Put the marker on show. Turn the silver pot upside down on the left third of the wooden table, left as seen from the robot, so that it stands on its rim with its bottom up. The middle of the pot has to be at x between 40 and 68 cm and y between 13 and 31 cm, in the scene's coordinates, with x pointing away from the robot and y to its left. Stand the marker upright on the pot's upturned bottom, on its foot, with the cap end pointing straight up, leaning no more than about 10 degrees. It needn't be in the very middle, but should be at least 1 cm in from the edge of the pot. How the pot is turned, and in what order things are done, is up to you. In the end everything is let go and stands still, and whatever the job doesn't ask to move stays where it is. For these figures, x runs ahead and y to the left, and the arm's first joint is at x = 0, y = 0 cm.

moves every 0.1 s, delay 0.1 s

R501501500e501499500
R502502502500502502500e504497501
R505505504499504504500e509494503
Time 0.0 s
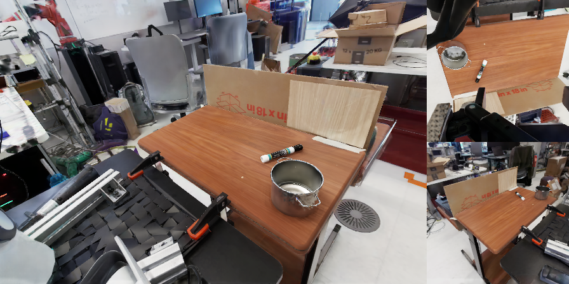C533 R491477317502594535435475572088e378429250

R508509506498508506500e516491505
R512512509497511509500e524487508
R517515512496514511500e531483511
R522517515495517512500e539480515
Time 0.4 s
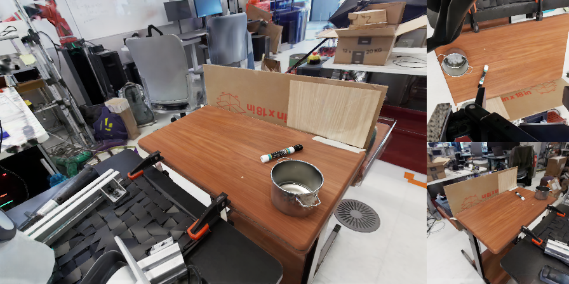C533 R491480318498595533442473576088e381427252

R527520517493519513500e545478520
R529523519491522514500e550477525
R531527520489524514500e554478530
R533531521487526514500e557479536
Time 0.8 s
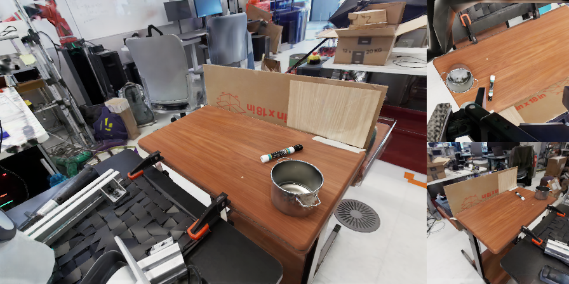C533 R496487323491596528461471587088e391422256

R534536521484528514500e559481542
R535540521482530513500e560484548
R535543521479531512500e560487554
R535546520477532510500e559492560
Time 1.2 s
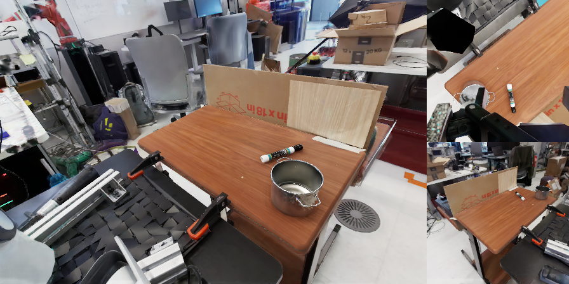C533 R502499329482597519491479597088e406417266

R535548520475533508500e557497565
R534550519473533505500e553502570
R534552518471533502500e549508574
R533553516470533499500e545513577
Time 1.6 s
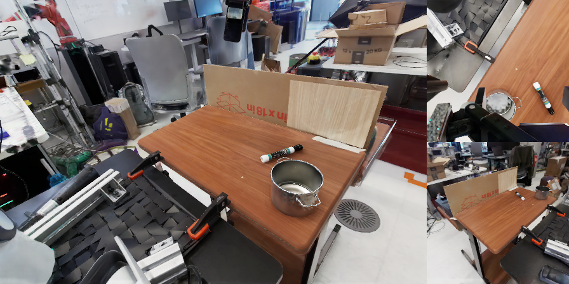C533 R509514335476597503524503597088e420416282

R531553516469533496500e541519578
R530552514469532493500e535524579
R530549513468531489500e528529580
R531546511468529486500e522534580
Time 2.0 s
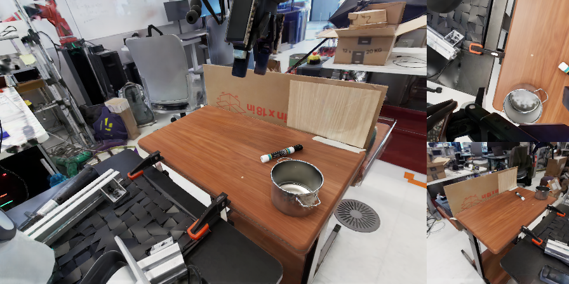C533 R514531339474595484554528579088e431420302

R531543510469527483500e516538577
R530541509470525481500e511542574
R529537508472523479500e506544570
R528533508473521477500e501546566
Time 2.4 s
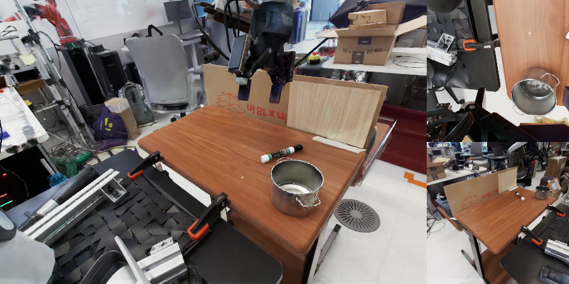C533 R519545342479590463577539550088e436429322

R528529509475518476500e497546560
R527526509477516475500e494546555
R526522509480513475500e492545549
R524518509482511475500e490543543
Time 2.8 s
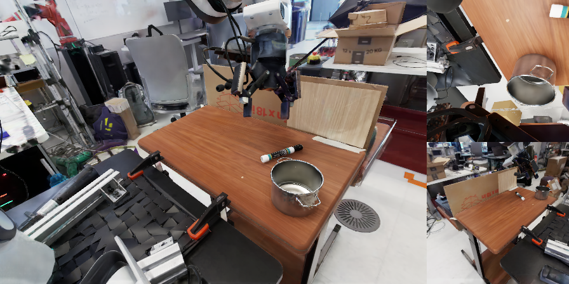C533 R523555344488583445592530525088e436441338

R522515509484509477500e489541537
R520511509486508478500e490537532
R519508508488506481500e491533526
R517505507491504483500e492528521
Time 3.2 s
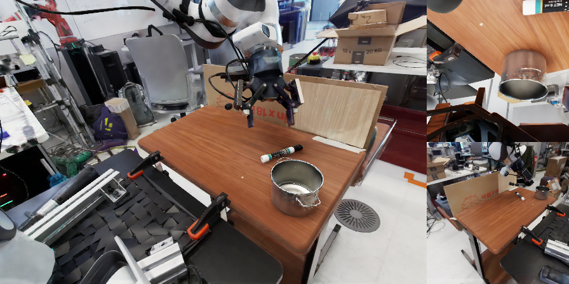C533 R527561347498575434598513512088e433451348

R515502505493503487500e493522516
R513500504495502490500e495516511
R511498503497501493500e498510507
R509496503498500496500
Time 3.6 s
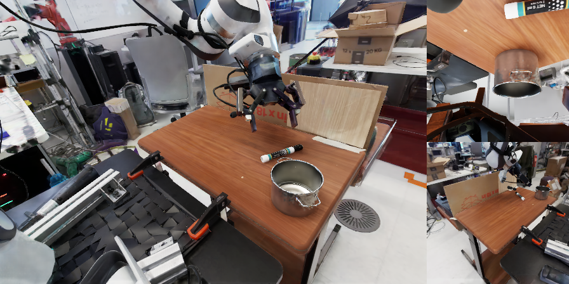C533 R529564348504571429600503508088e431457352

R507495502499500497500
R506495502
R505496502
R504497502
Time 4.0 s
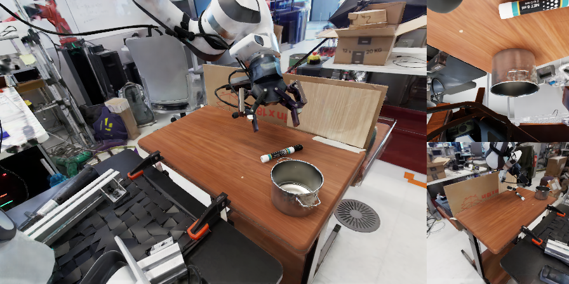C533 R530563348505570429600501508088e431458353

R502498501
hold
hold
hold
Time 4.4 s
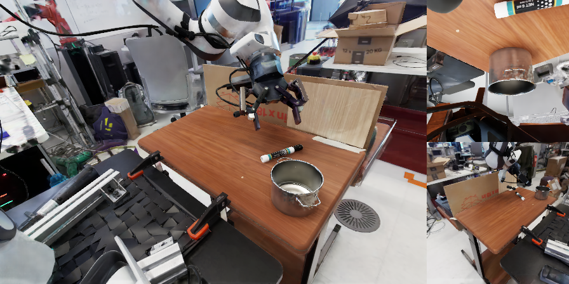C533 R531563348506570429600500508088e431458353

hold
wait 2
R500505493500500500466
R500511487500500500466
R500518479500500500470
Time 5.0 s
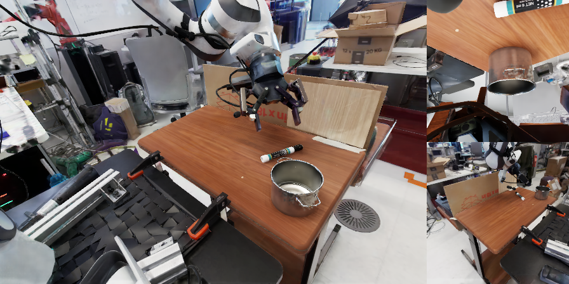C533 R531563348506569428600500508079e431459353

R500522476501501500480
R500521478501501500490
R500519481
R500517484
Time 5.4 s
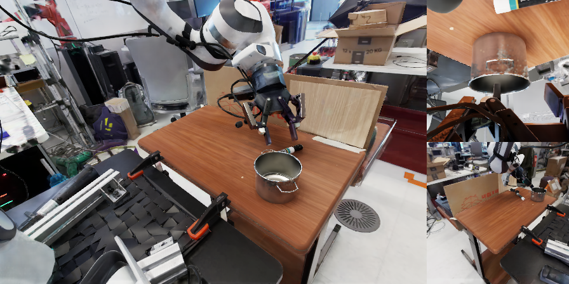C533 R531567342506568427600499508054e431460354

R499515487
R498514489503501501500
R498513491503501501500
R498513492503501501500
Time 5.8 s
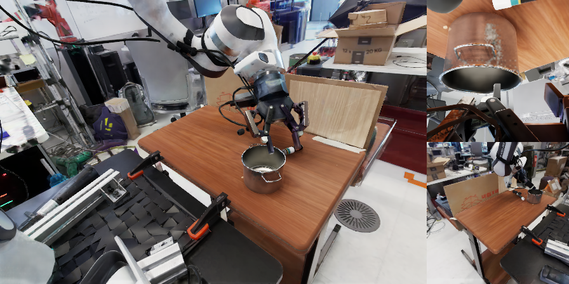C533 R532570338506567426600499508054e432461354

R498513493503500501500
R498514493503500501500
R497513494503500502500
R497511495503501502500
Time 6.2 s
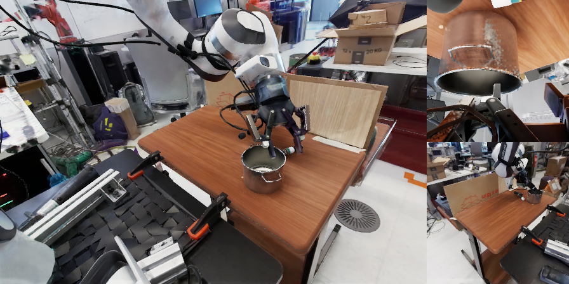C533 R532572336507567426600499508054e432462355

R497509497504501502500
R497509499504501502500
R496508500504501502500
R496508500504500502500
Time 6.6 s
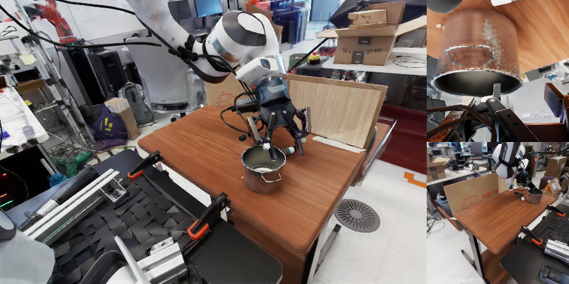C533 R532572335507567426600499508054e432462355

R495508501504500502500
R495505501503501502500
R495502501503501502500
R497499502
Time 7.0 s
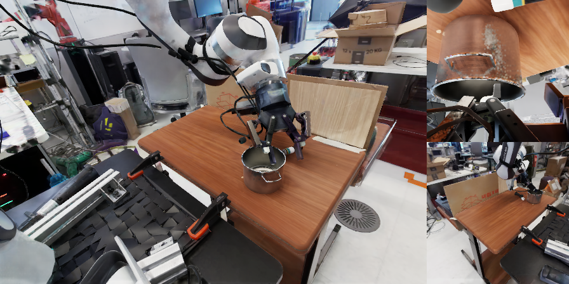C533 R532574335506568427600499507054e433462354

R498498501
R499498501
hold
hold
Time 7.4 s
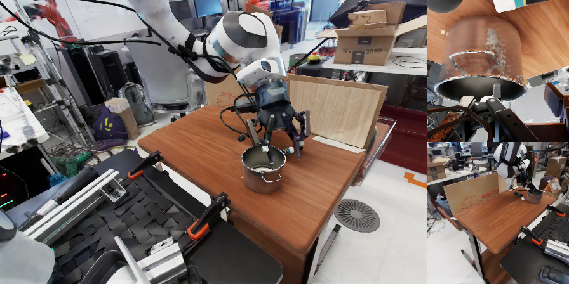C533 R531574336505570429600500507054e433460354

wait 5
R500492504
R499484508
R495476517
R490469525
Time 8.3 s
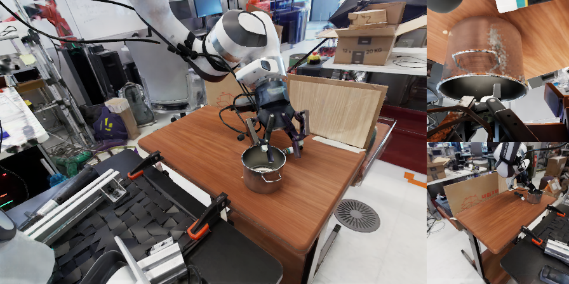C533 R531573336505571429600500507054e433459353

R484468532
R481470535497499499500
R479478536496500498500
R478485535496500498500
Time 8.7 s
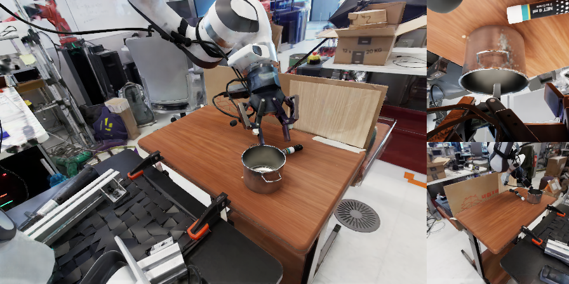C533 R527568346505572431600502509054e430457353

R477497529496501497500
R478506524497501498500
R483509516497502498500
R490511504497503498500
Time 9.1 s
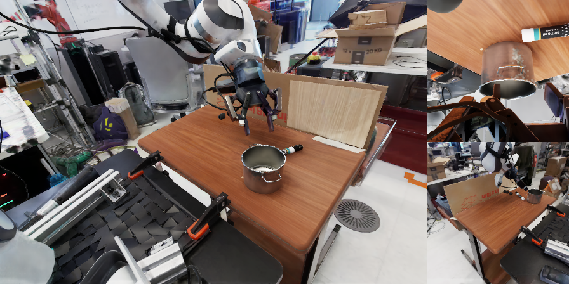C533 R521567355506572431599502511054e426456354

R496511496496503497500
R499511492496503497500
R499511491497502497500
R500511492498502497500
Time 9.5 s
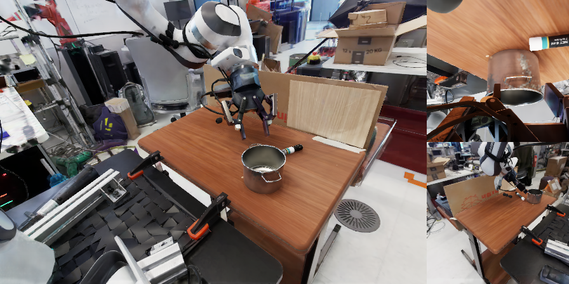C533 R519570355506571430599502511054e426458354

R500510493499502497500
R500508495499502497500
R500507495499502497500
R501508494499502497500
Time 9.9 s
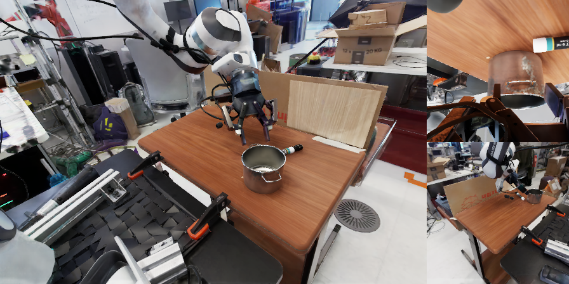C533 R519572353506570429599502510054e426459355

R501507495499502497500
R501506496499502497500
R501505498499502497500
R501504500499502497500
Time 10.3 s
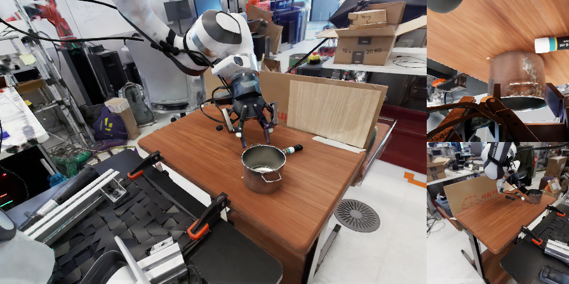C533 R519574351506570429599502510054e426459355

R501503500499502497500
R501503500499502497500
R501503500
R501502501
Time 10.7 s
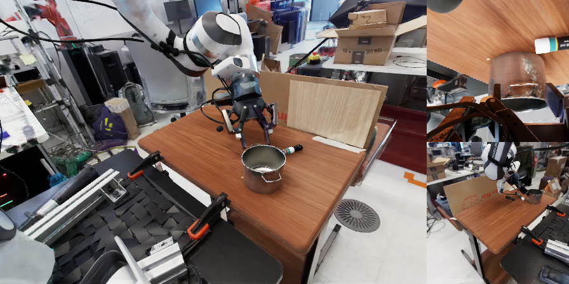C533 R518574351506570429600501509054e426459355

R501501501
R501499502
R501498503
R501498502
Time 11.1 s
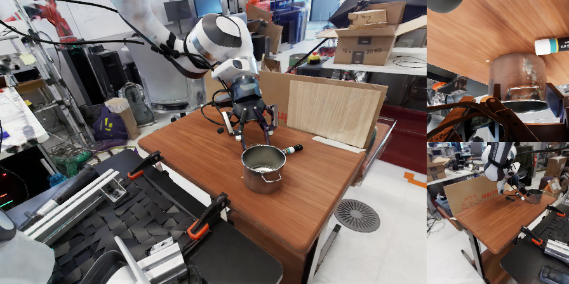C533 R519575351506570428600500508054e426460356

R501498501
hold
hold
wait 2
R500499499500500500460
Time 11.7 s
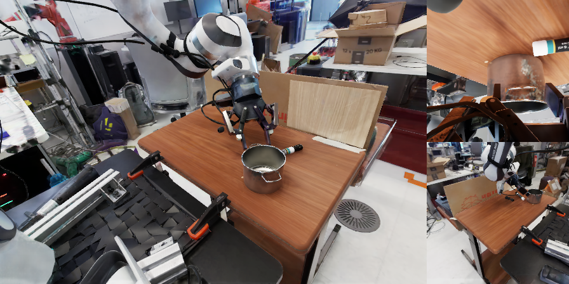C533 R519575351507570429600499509054e426460356

R500499499500500500460
R500499499500500500460
R500499499500500500460
R500499499500500500465
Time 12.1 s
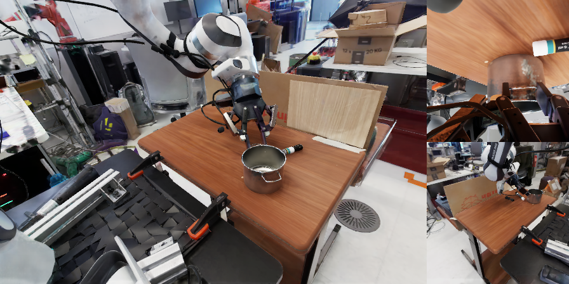C533 R519575351507570429600499509035e426460356

R500499499500500500466
R499499499500500500466
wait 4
R498488501501499501490
R497476502502499502490
R491463508509496507490
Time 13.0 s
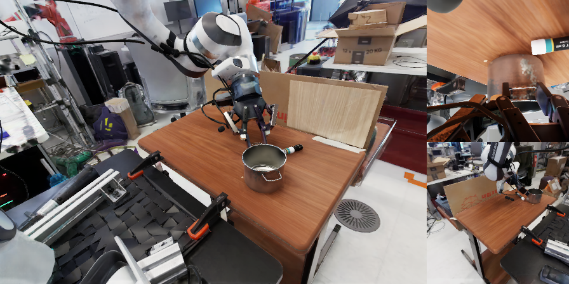C533 R519574352507570429600499509035e425459355

R484454514515494511490
R475455520521492515490
R469459524525492517490
R466468526526491518490
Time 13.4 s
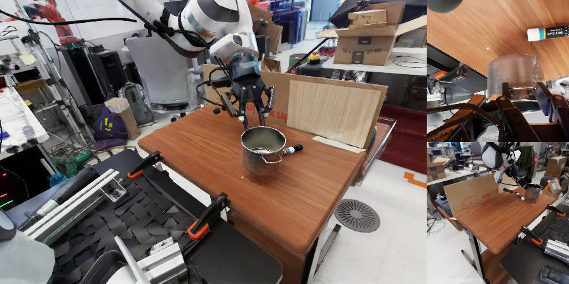C533 R518563356506577437599505514035e423450350

R466475528527491517490
R465482530527490516490
R465486532527490516490
R465489534526490516490
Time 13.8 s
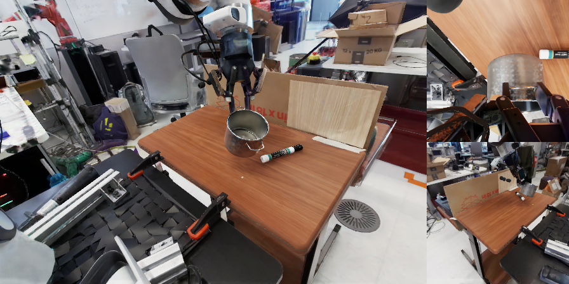C533 R510555364496590457596516524035e423437338

R466490535526490515490
R469491535526490515490
R470492535527490514490
R471493535527491514490
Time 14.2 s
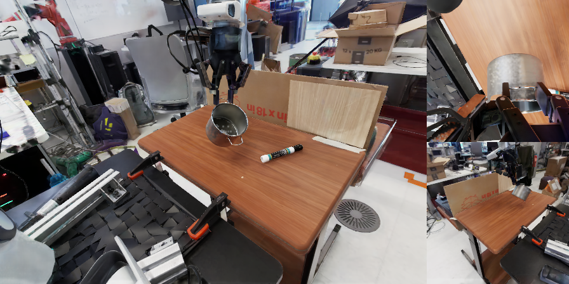C533 R500553375485596477590523537035e424431330

R471493534526491514490
R472493534526491513490
R473494534526491513490
R473495533525491513490
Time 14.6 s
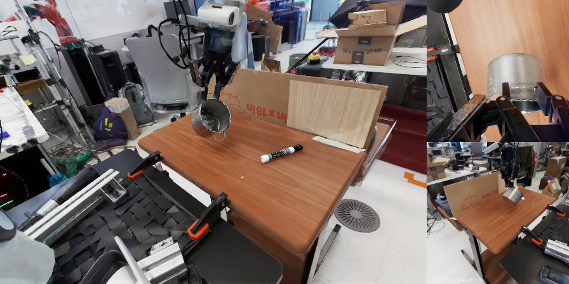C533 R493553384472596497584526548035e426428326

R474496532525491513490
R474497531525491513490
R474498531524491513490
R475500530523491513490
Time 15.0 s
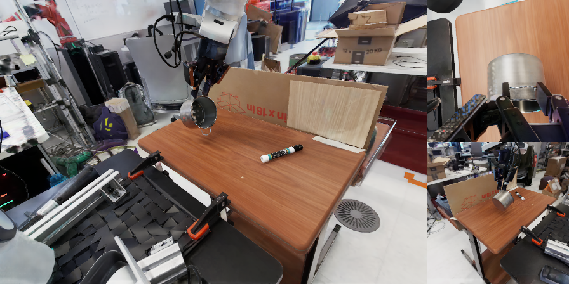C533 R485553394459590517576523561035e429428325

R476502529523491513490
R478505529523491514490
R481505527522492513490
R490504522516494510490
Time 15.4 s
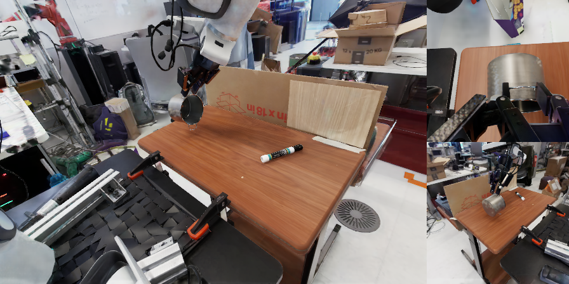C533 R475554404444575535566516573035e433431327

R493504519514494508490
R494503519513494508490
R494502518513495507490
R496503515511496507490
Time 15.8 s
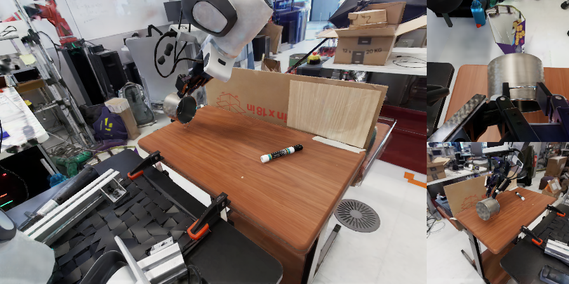C533 R471556408436564542561510579035e437435330

R498503513511496506490
R499503511511496507490
R500504511511496507490
R500504510511496507490
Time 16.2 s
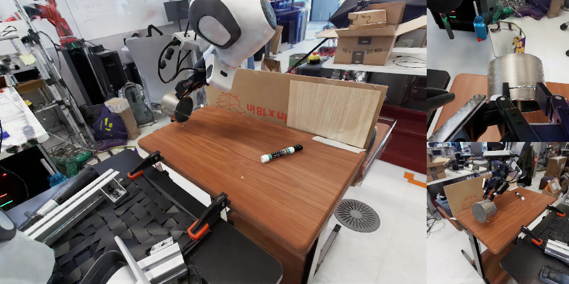C533 R469558411430556545557505582035e440439333

R501504509509496506490
R502502508506497504490
R503500507504498503490
R503497506503499502490
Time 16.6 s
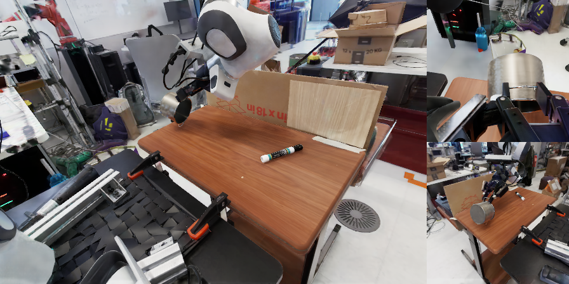C533 R468560412427549547554501584035e444442335

R502496505
R502496504
R502496504
R503497502
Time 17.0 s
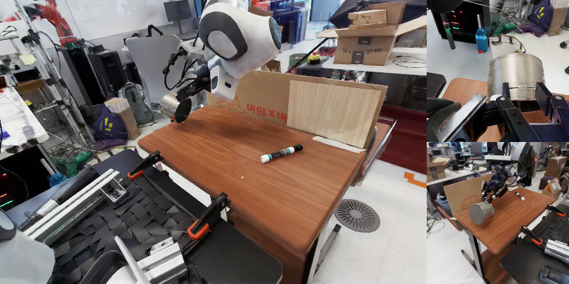C533 R468559413426548547554500584035e445443335

R502498501
hold
hold
hold
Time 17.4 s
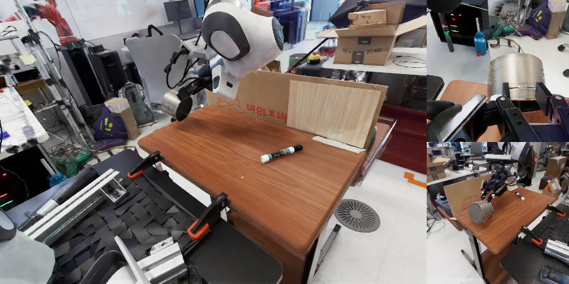C533 R469558414426546548554500584035e446444335

hold
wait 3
R500507499
R500513499
R504516496
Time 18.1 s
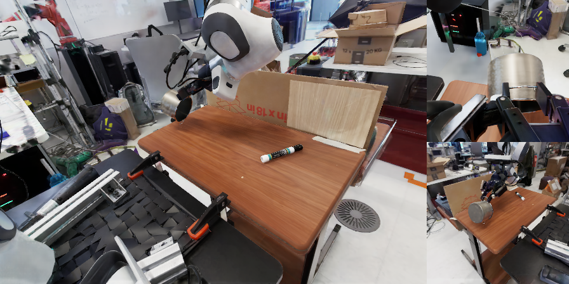C533 R469559414425546548554500584035e446444335

R509517495
R514516493
R518518491
R519522489
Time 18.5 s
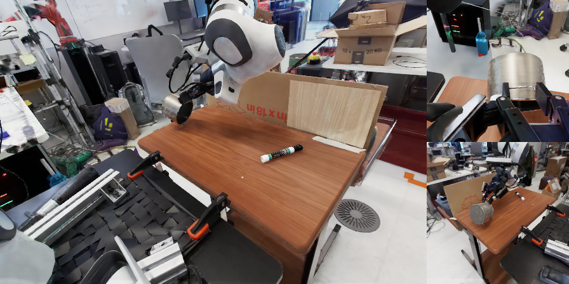C533 R470562413425545548554501584035e448446336

R520526488499500497490
R518530488498500497490
R517533489498499497490
R514536489497498497490
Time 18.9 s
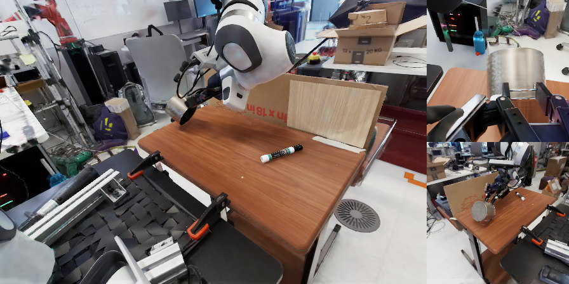C533 R475565410426545549555500583035e451449336

R513538490497498497490
R511538490498498497490
R511537491498498498490
R510535492498499498490
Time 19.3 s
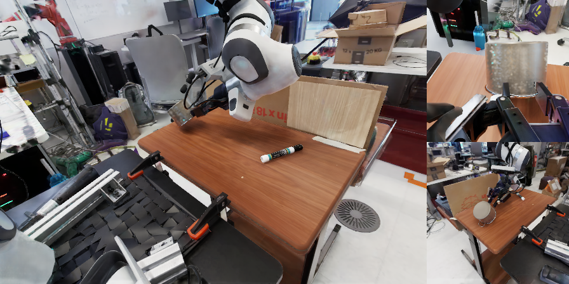C533 R478573408426546549555500584035e454454338

R509531494
R507523496
R505519498
R505517499
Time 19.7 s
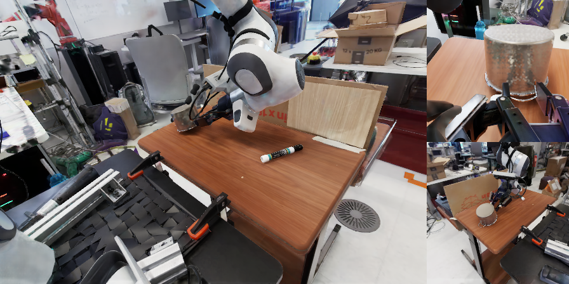C533 R480580406426547547554501584035e456459339

R504516500
R504516500
R503516500
R503516501
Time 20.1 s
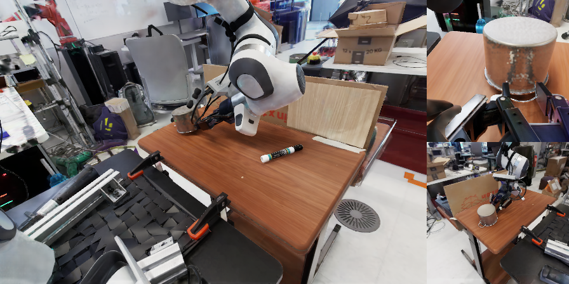C533 R480583405425547547554501584035e457462340

R503514501
R503512502
R503509502
R503507502
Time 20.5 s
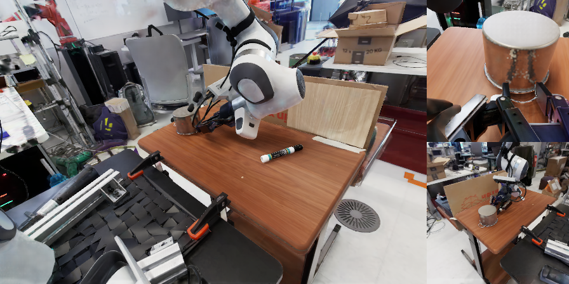C533 R480586405425547546553502585035e458463341

R503506502
R503505502
R503505502
R503505502
R503505502
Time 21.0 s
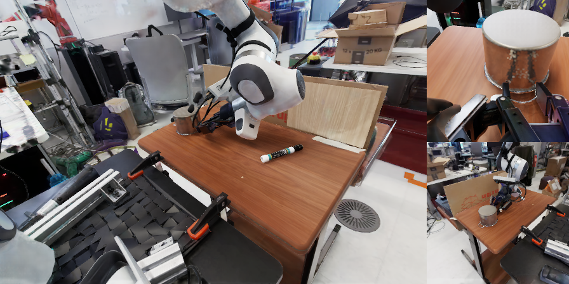C533 R480586405425547546553501585035e458464341

R503504502
R502503501
R502503500
R501503499
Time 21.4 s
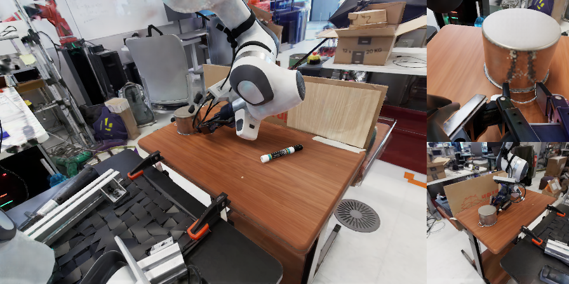C533 R481586406426547547554500584035e458464341

R501503499
R501503499499500499520
R501503499499500499520
R501503499499500499520
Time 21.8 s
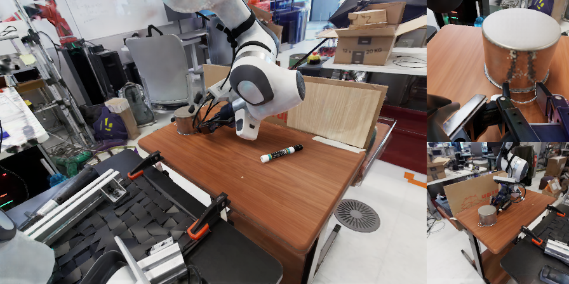C533 R481587406426548547554500584038e458464341

R498499499500499500512
R498497500
R498497500
R498497500
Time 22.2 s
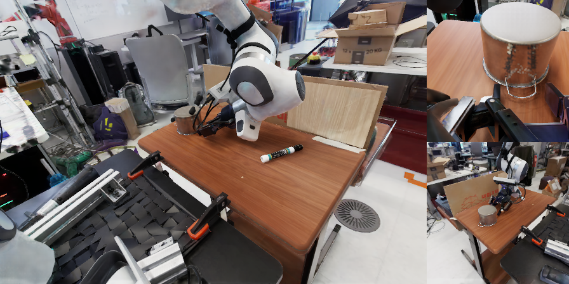C533 R482588406427549547554500584054e458464341

R498497500
R498497500
R498497499
R498497499
R498497499
R507489493
R517481487500498499500
R528475479499494495500
R536471473499492492500
R539470471499490491500
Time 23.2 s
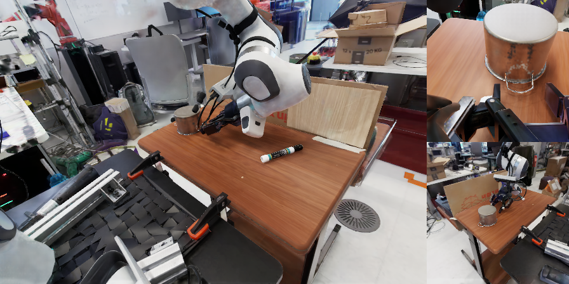C533 R486585403426551544551499586054e459463340

R527477479499493493500
R527481478499491493500
R528484476499489491500
R531485474498488490500
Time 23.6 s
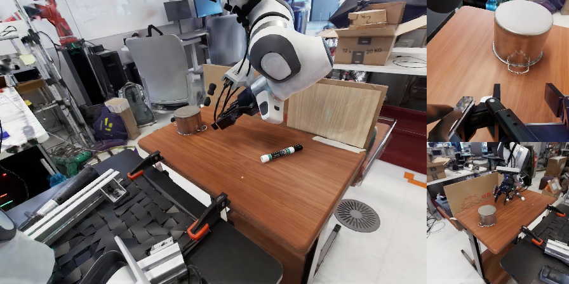C533 R495579397428558537543496590054e459461338

R535484472498488489500
R538484470498487488500
R533486473499488489500
R534487473499487489500
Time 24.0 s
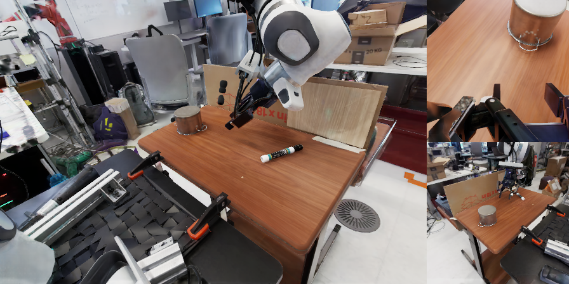C533 R504576390431567527532494595054e460460337

R535488471499486488500
R531489475499488489500
R534490474498487488500
R537492473498486486500
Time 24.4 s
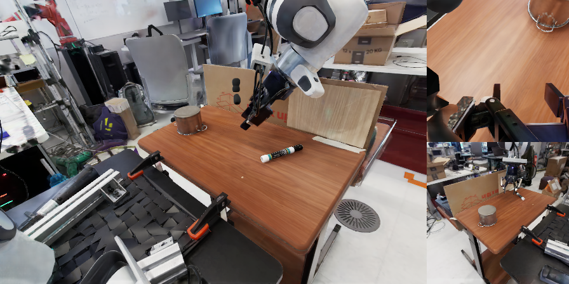C533 R514573382436575517518492598054e460459336

R532494478498488488500
R533495477499487487500
R535496475498485485500
R529497479498488487500
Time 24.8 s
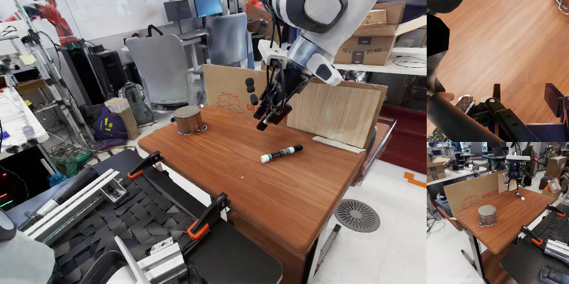C533 R525572374445583507502493600054e460459336

R528498480498488487500
R526498482499488488500
R524498482499489488500
R518498485499491491500
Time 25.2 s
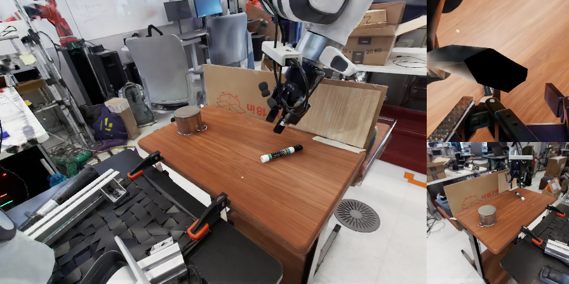C533 R533572369455589499488495599054e460459336

R514500486499493492500
R511502487499493493500
R509504487499494493500
R508504488499495494500
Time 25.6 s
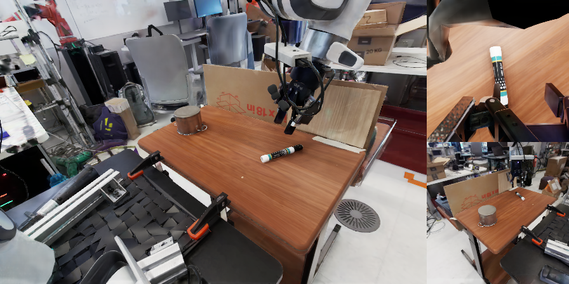C533 R538573366462592495480497598054e459459336

R507504488499495494500
R507503488499495494500
R507503488499496494500
R505502489499497495500
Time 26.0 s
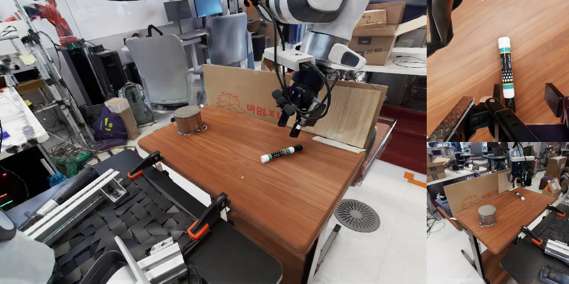C533 R540574365466594493476499597054e459459337

R502501491500498497500
R500499492
R500499493
R500498494
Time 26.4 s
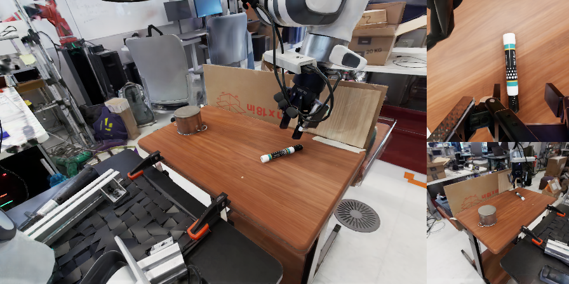C533 R541575364468594492474500597054e458458337

R500498494
R499498495
R498497497
R498497499
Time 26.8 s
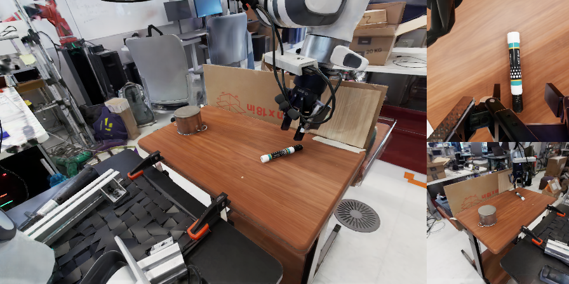C533 R542575362470595491473500596054e458458337

R498497500
hold
hold
hold
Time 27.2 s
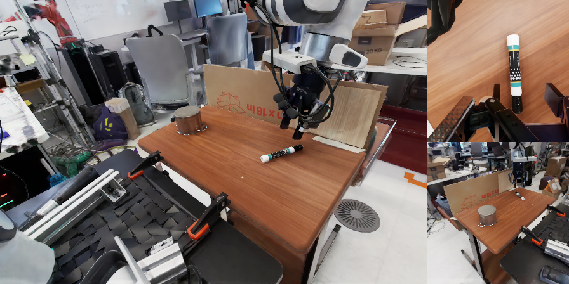C533 R541574362470595492474500596054e457457337

hold
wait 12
R498512499500499500485
R496520499500498500485
R495521499500498500489
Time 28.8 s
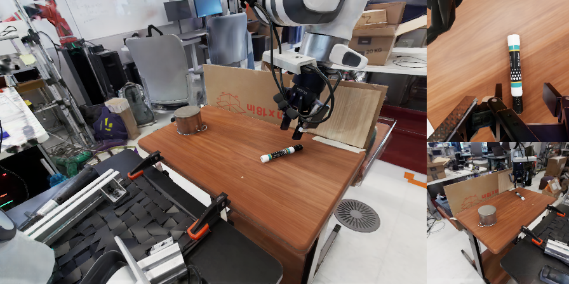C533 R541574362470595492473500596051e457457337

R494523499
R493521499
R493519500501499500500
R493516501
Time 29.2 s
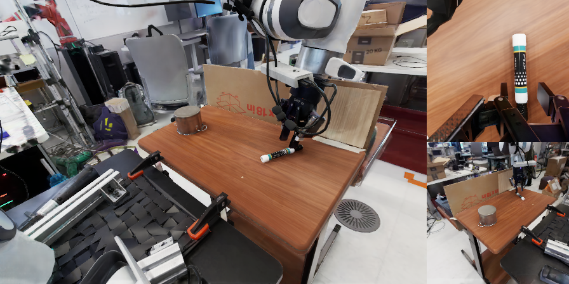C533 R540581361470595490471501596039e458459338

R494514502
R494512502
R495509502
R495509502
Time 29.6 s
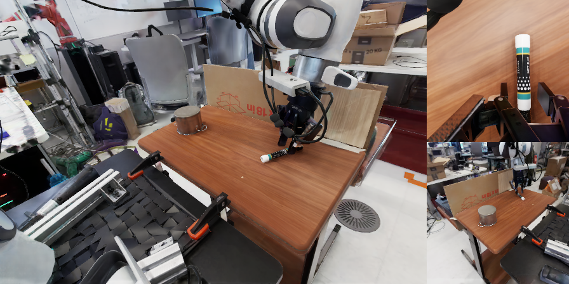C533 R539585360471595489470502595039e458460339

R495510503
R495509503
R495508504
R496506504
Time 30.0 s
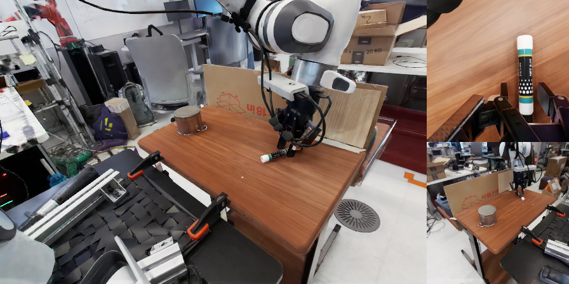C533 R538587360471595489470502595039e458461339

R497504504
R497503504
R497503504
R498502503
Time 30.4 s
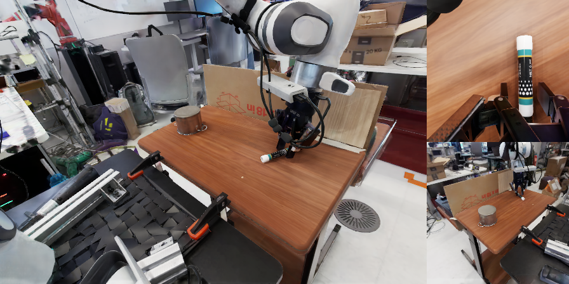C533 R538587360471595489470502595039e458461339

R498502502
hold
hold
hold
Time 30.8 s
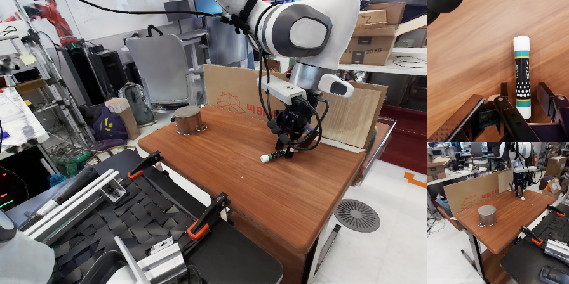C533 R537588361470595491471500596039e458461339

hold
hold
R500499500500499500461
R500499500500499500461
R500499500500500500465
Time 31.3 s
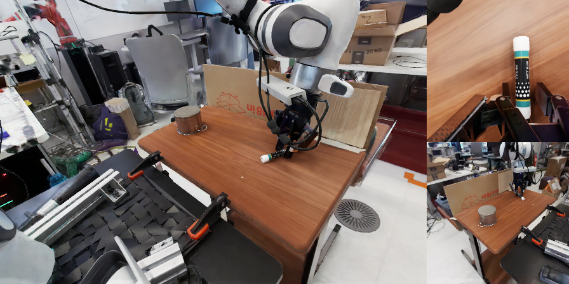C533 R537588361470595491470500596031e458461339

R500499500500500500475
R500499500500500500484
R500499500500500500485
R500499500500500500485
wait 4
R498488500501499500490
R496478500502498500490
R490465503507493498490
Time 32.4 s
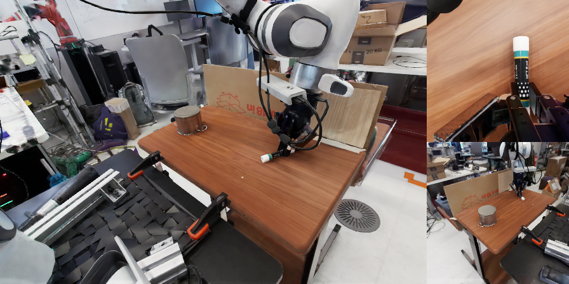C533 R537587361471595491470499595016e457460339

R484455504512488497490
R476454506516485496490
R471456507519484496490
R466462510520483496490
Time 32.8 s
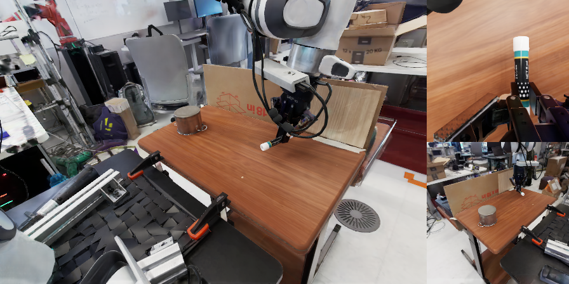C533 R536577364475597499459490591016e453451335

R465467512521483496490
R465471513521483496490
R466473514521483495490
R467476515521483495490
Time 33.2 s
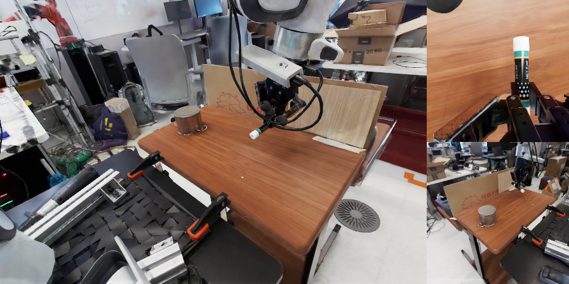C533 R528567369478597515443475578016e447438327

R468477515521483495490
R469478515521483495490
R471479515521483495490
R472480515521484495490
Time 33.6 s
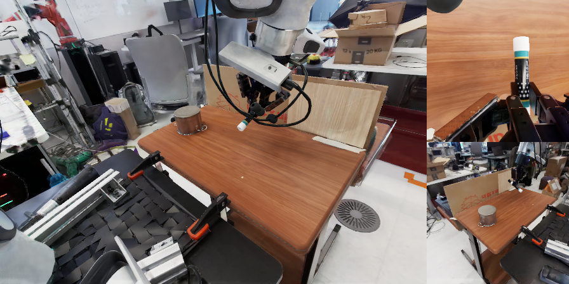C533 R519561375479593530428464560016e442431320

R472481516521484495490
R473483516521483495490
R473484517521483495490
R473485517521483495490
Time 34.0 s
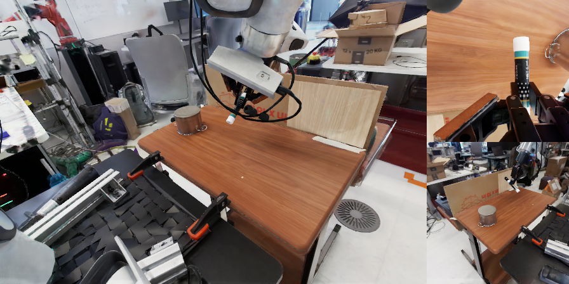C533 R511556380477586545417458538016e440427314

R472486518521483495490
R472486519521483496490
R472486519522483496490
R472486520522483496490
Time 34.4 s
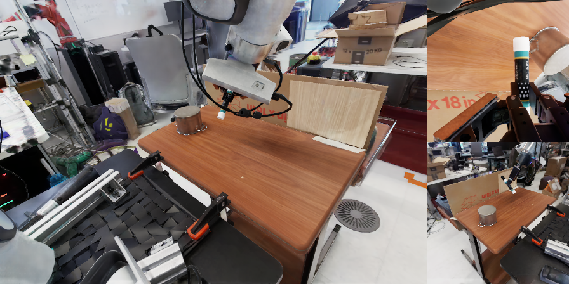C533 R503553386473577557410458514016e439426312

R472487520522483496490
R473488521522482496490
R473489522522482496490
R474491522522483496490
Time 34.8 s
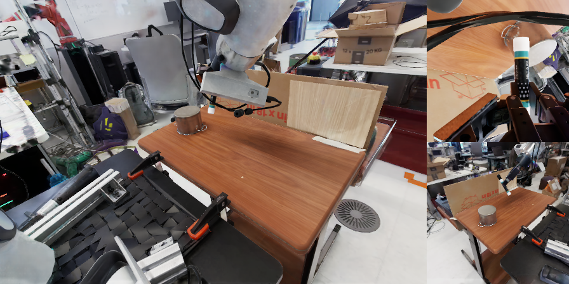C533 R494550393465566566408463489016e439425311

R475494523522483496490
R476498523522483496490
R476500524522483496490
R478501526522483496490
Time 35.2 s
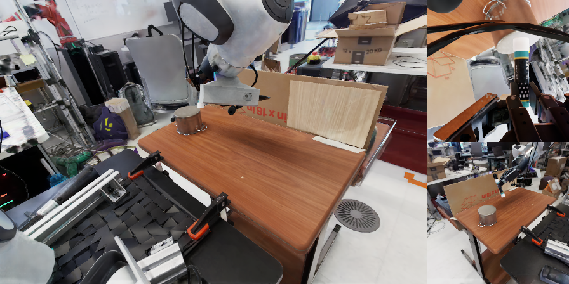C533 R484548399455554571411472465016e440427313

R480502528522483496490
R481504530522483496490
R483506529520484497490
R490507524516488498490
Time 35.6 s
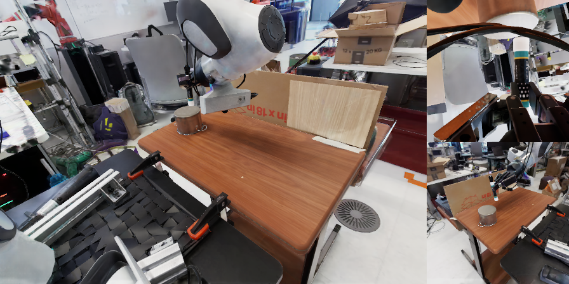C533 R476547404446543572417484447016e443430316

R494509521512491499490
R497509518510494500490
R498508516508496500490
R499507514507497501490
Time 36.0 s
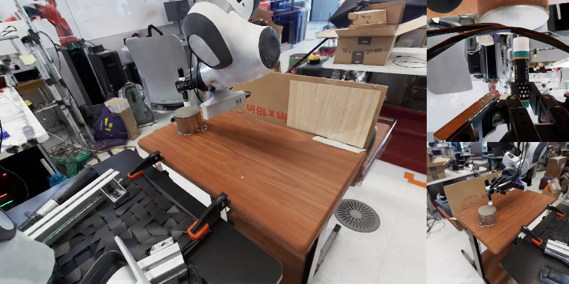C533 R470550410439537570423494436016e447434321

R499506513506497501490
R500505512506498501490
R500505512505498501490
R500505511505498501490
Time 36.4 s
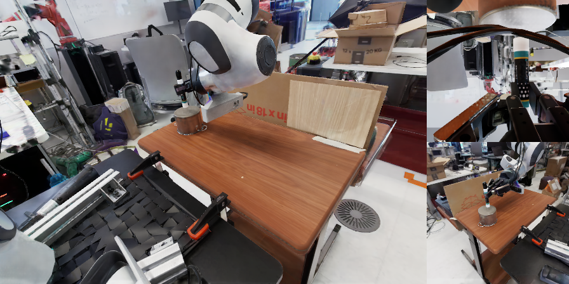C533 R468552412437535570425497434016e448436323

R501504511505498501490
R502503509504499501490
R504502508503499502490
R505501506503500502490
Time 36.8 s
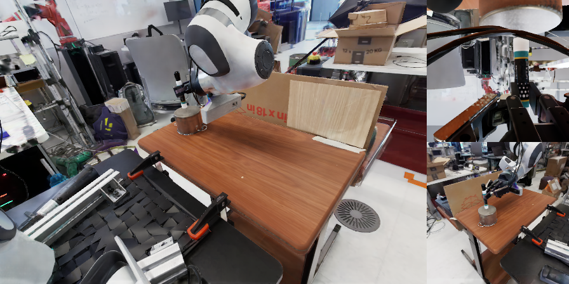C533 R467553413437534570426499433016e449437324

R505501506503500502490
R505501506503500502490
R505501505503500502490
R505501504
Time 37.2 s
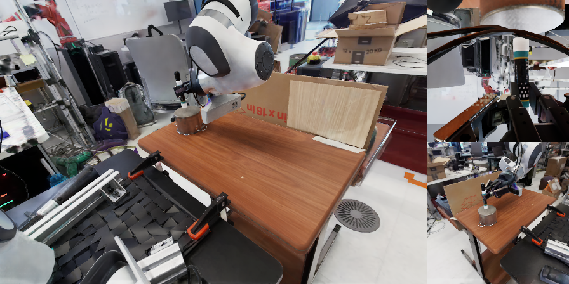C533 R467553414436533570426499433016e449438325

R505502502
R504501501
R502500500
hold
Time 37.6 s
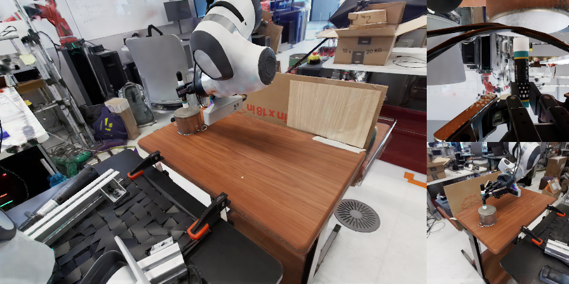C533 R468554415436530570426499433016e451440326

R500498499
R499498499
R499499499
R498499499
R498499499
R498499499
R498499499
R498499499
R498499499
R498499499
R499499499
hold
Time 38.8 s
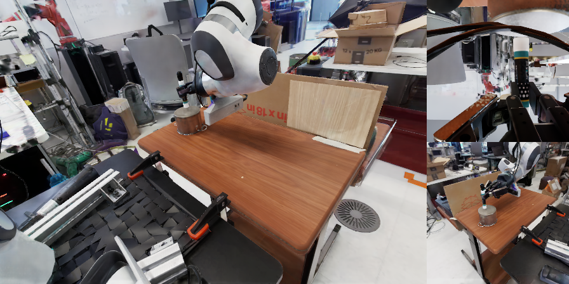C533 R469554415436530570426500433016e451440326

hold
hold
hold
hold
hold
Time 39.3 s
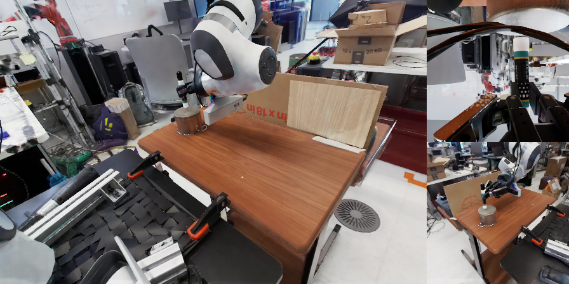C533 R468553415436530570426500433016e450440326

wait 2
R500502500
R500504500
R500505500
R500507501
R501508501
R501510501
R501511502
R502513502
R502514502
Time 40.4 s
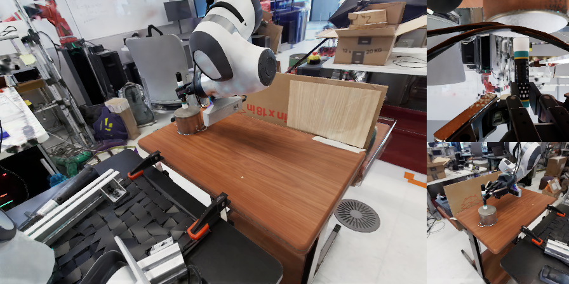C533 R468554414436530570426499433016e450440326

R502514503
R503514503
R503514504
R504514504
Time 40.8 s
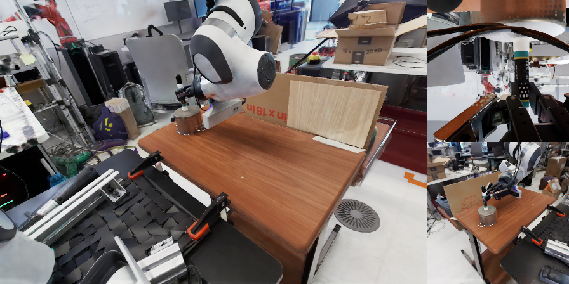C533 R467556414436530570426499433016e451440326

R504514505
R504513504
R500500500
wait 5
R500501500500500500540
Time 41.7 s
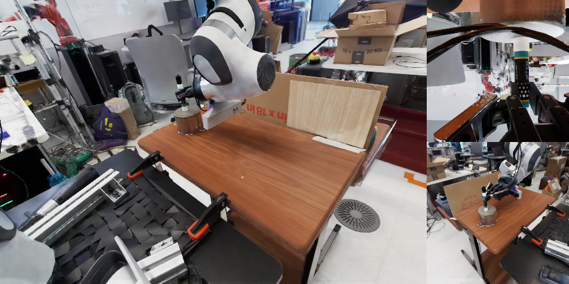C533 R467556414436530570426499433016e451440326

R500501500500500500540
R500501500500500500538
R501501500500500500529
R501501500500500500520
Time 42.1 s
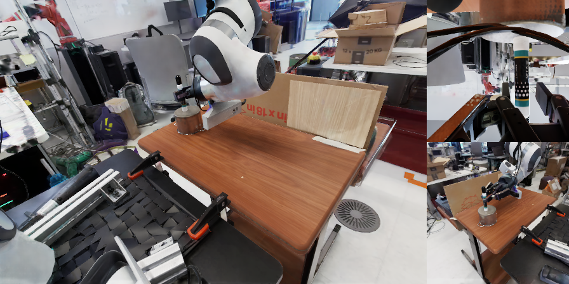C533 R467556414436530570426499433040e451440326

R501501500500500500511
hold
hold
hold
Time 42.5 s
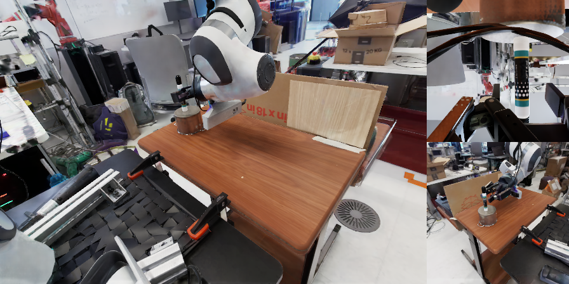C533 R467556414436530570426499433056e451440326

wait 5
R507500494
R513498487
R520492479
R522487475
R520482475
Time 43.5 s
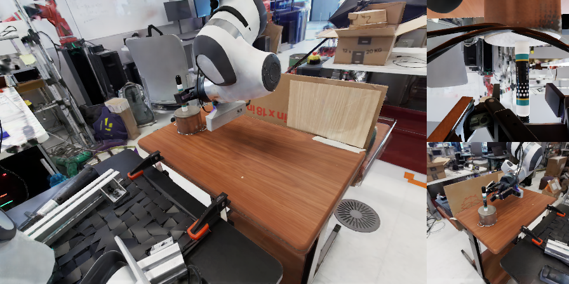C533 R471556411437532571425499434056e452440326

R514483482
R513475481
R515467479500498502500
R511471482500498502500
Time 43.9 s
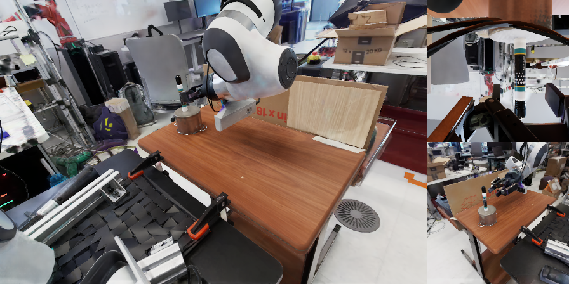C533 R477553405438531572425501434056e452439323

R507477487499498503500
R501485492499498503500
R496491495499498504500
R495494496498498504500
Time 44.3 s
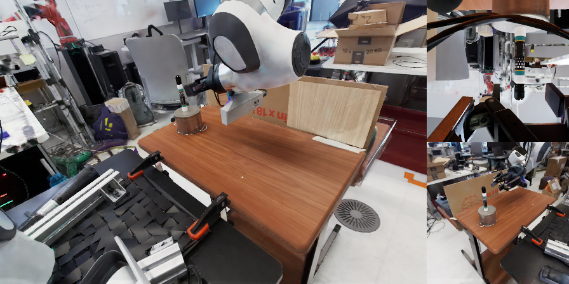C533 R480548402438531572425502434056e452437320

R495495496498499504500
R497495497499499503500
R499495498
R500496499
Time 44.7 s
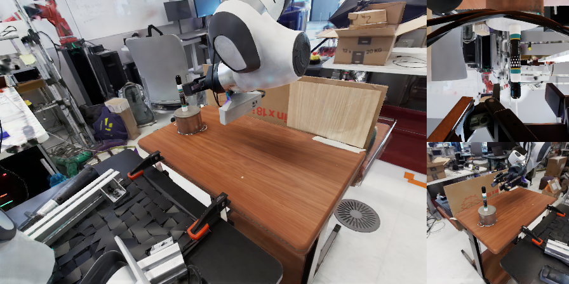C533 R479547401436531570426499433056e452437320

R501498500
hold
hold
hold
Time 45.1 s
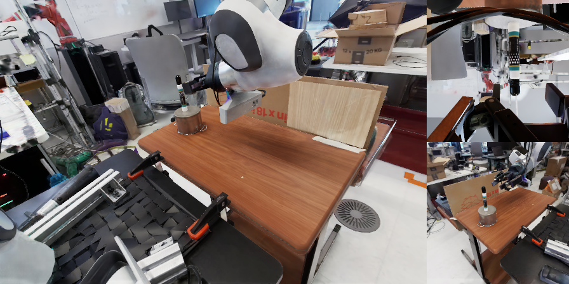C533 R479546401436530570426499433056e452436319

hold
hold
hold
hold
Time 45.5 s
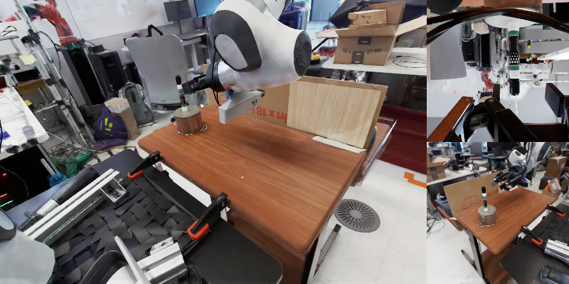C533 R479546401435530570426499433056e452436319

hold
hold
hold
hold
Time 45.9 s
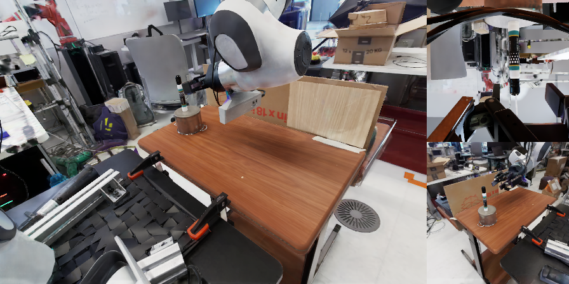C533 R479546401436530570426499433056e452436319

hold
hold
hold
hold
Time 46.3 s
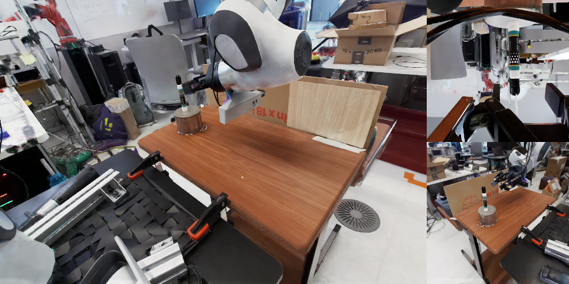C533 R479546401436530570426499433056e452436319

hold
hold
hold
hold
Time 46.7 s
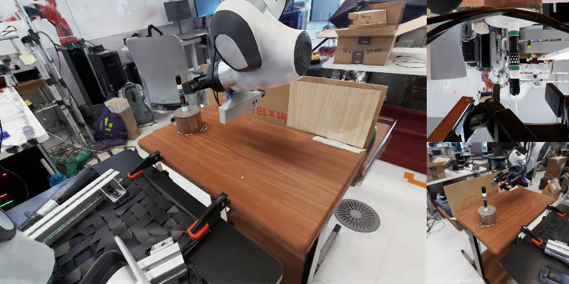C533 R479546401436530570426499433056e452436319

done
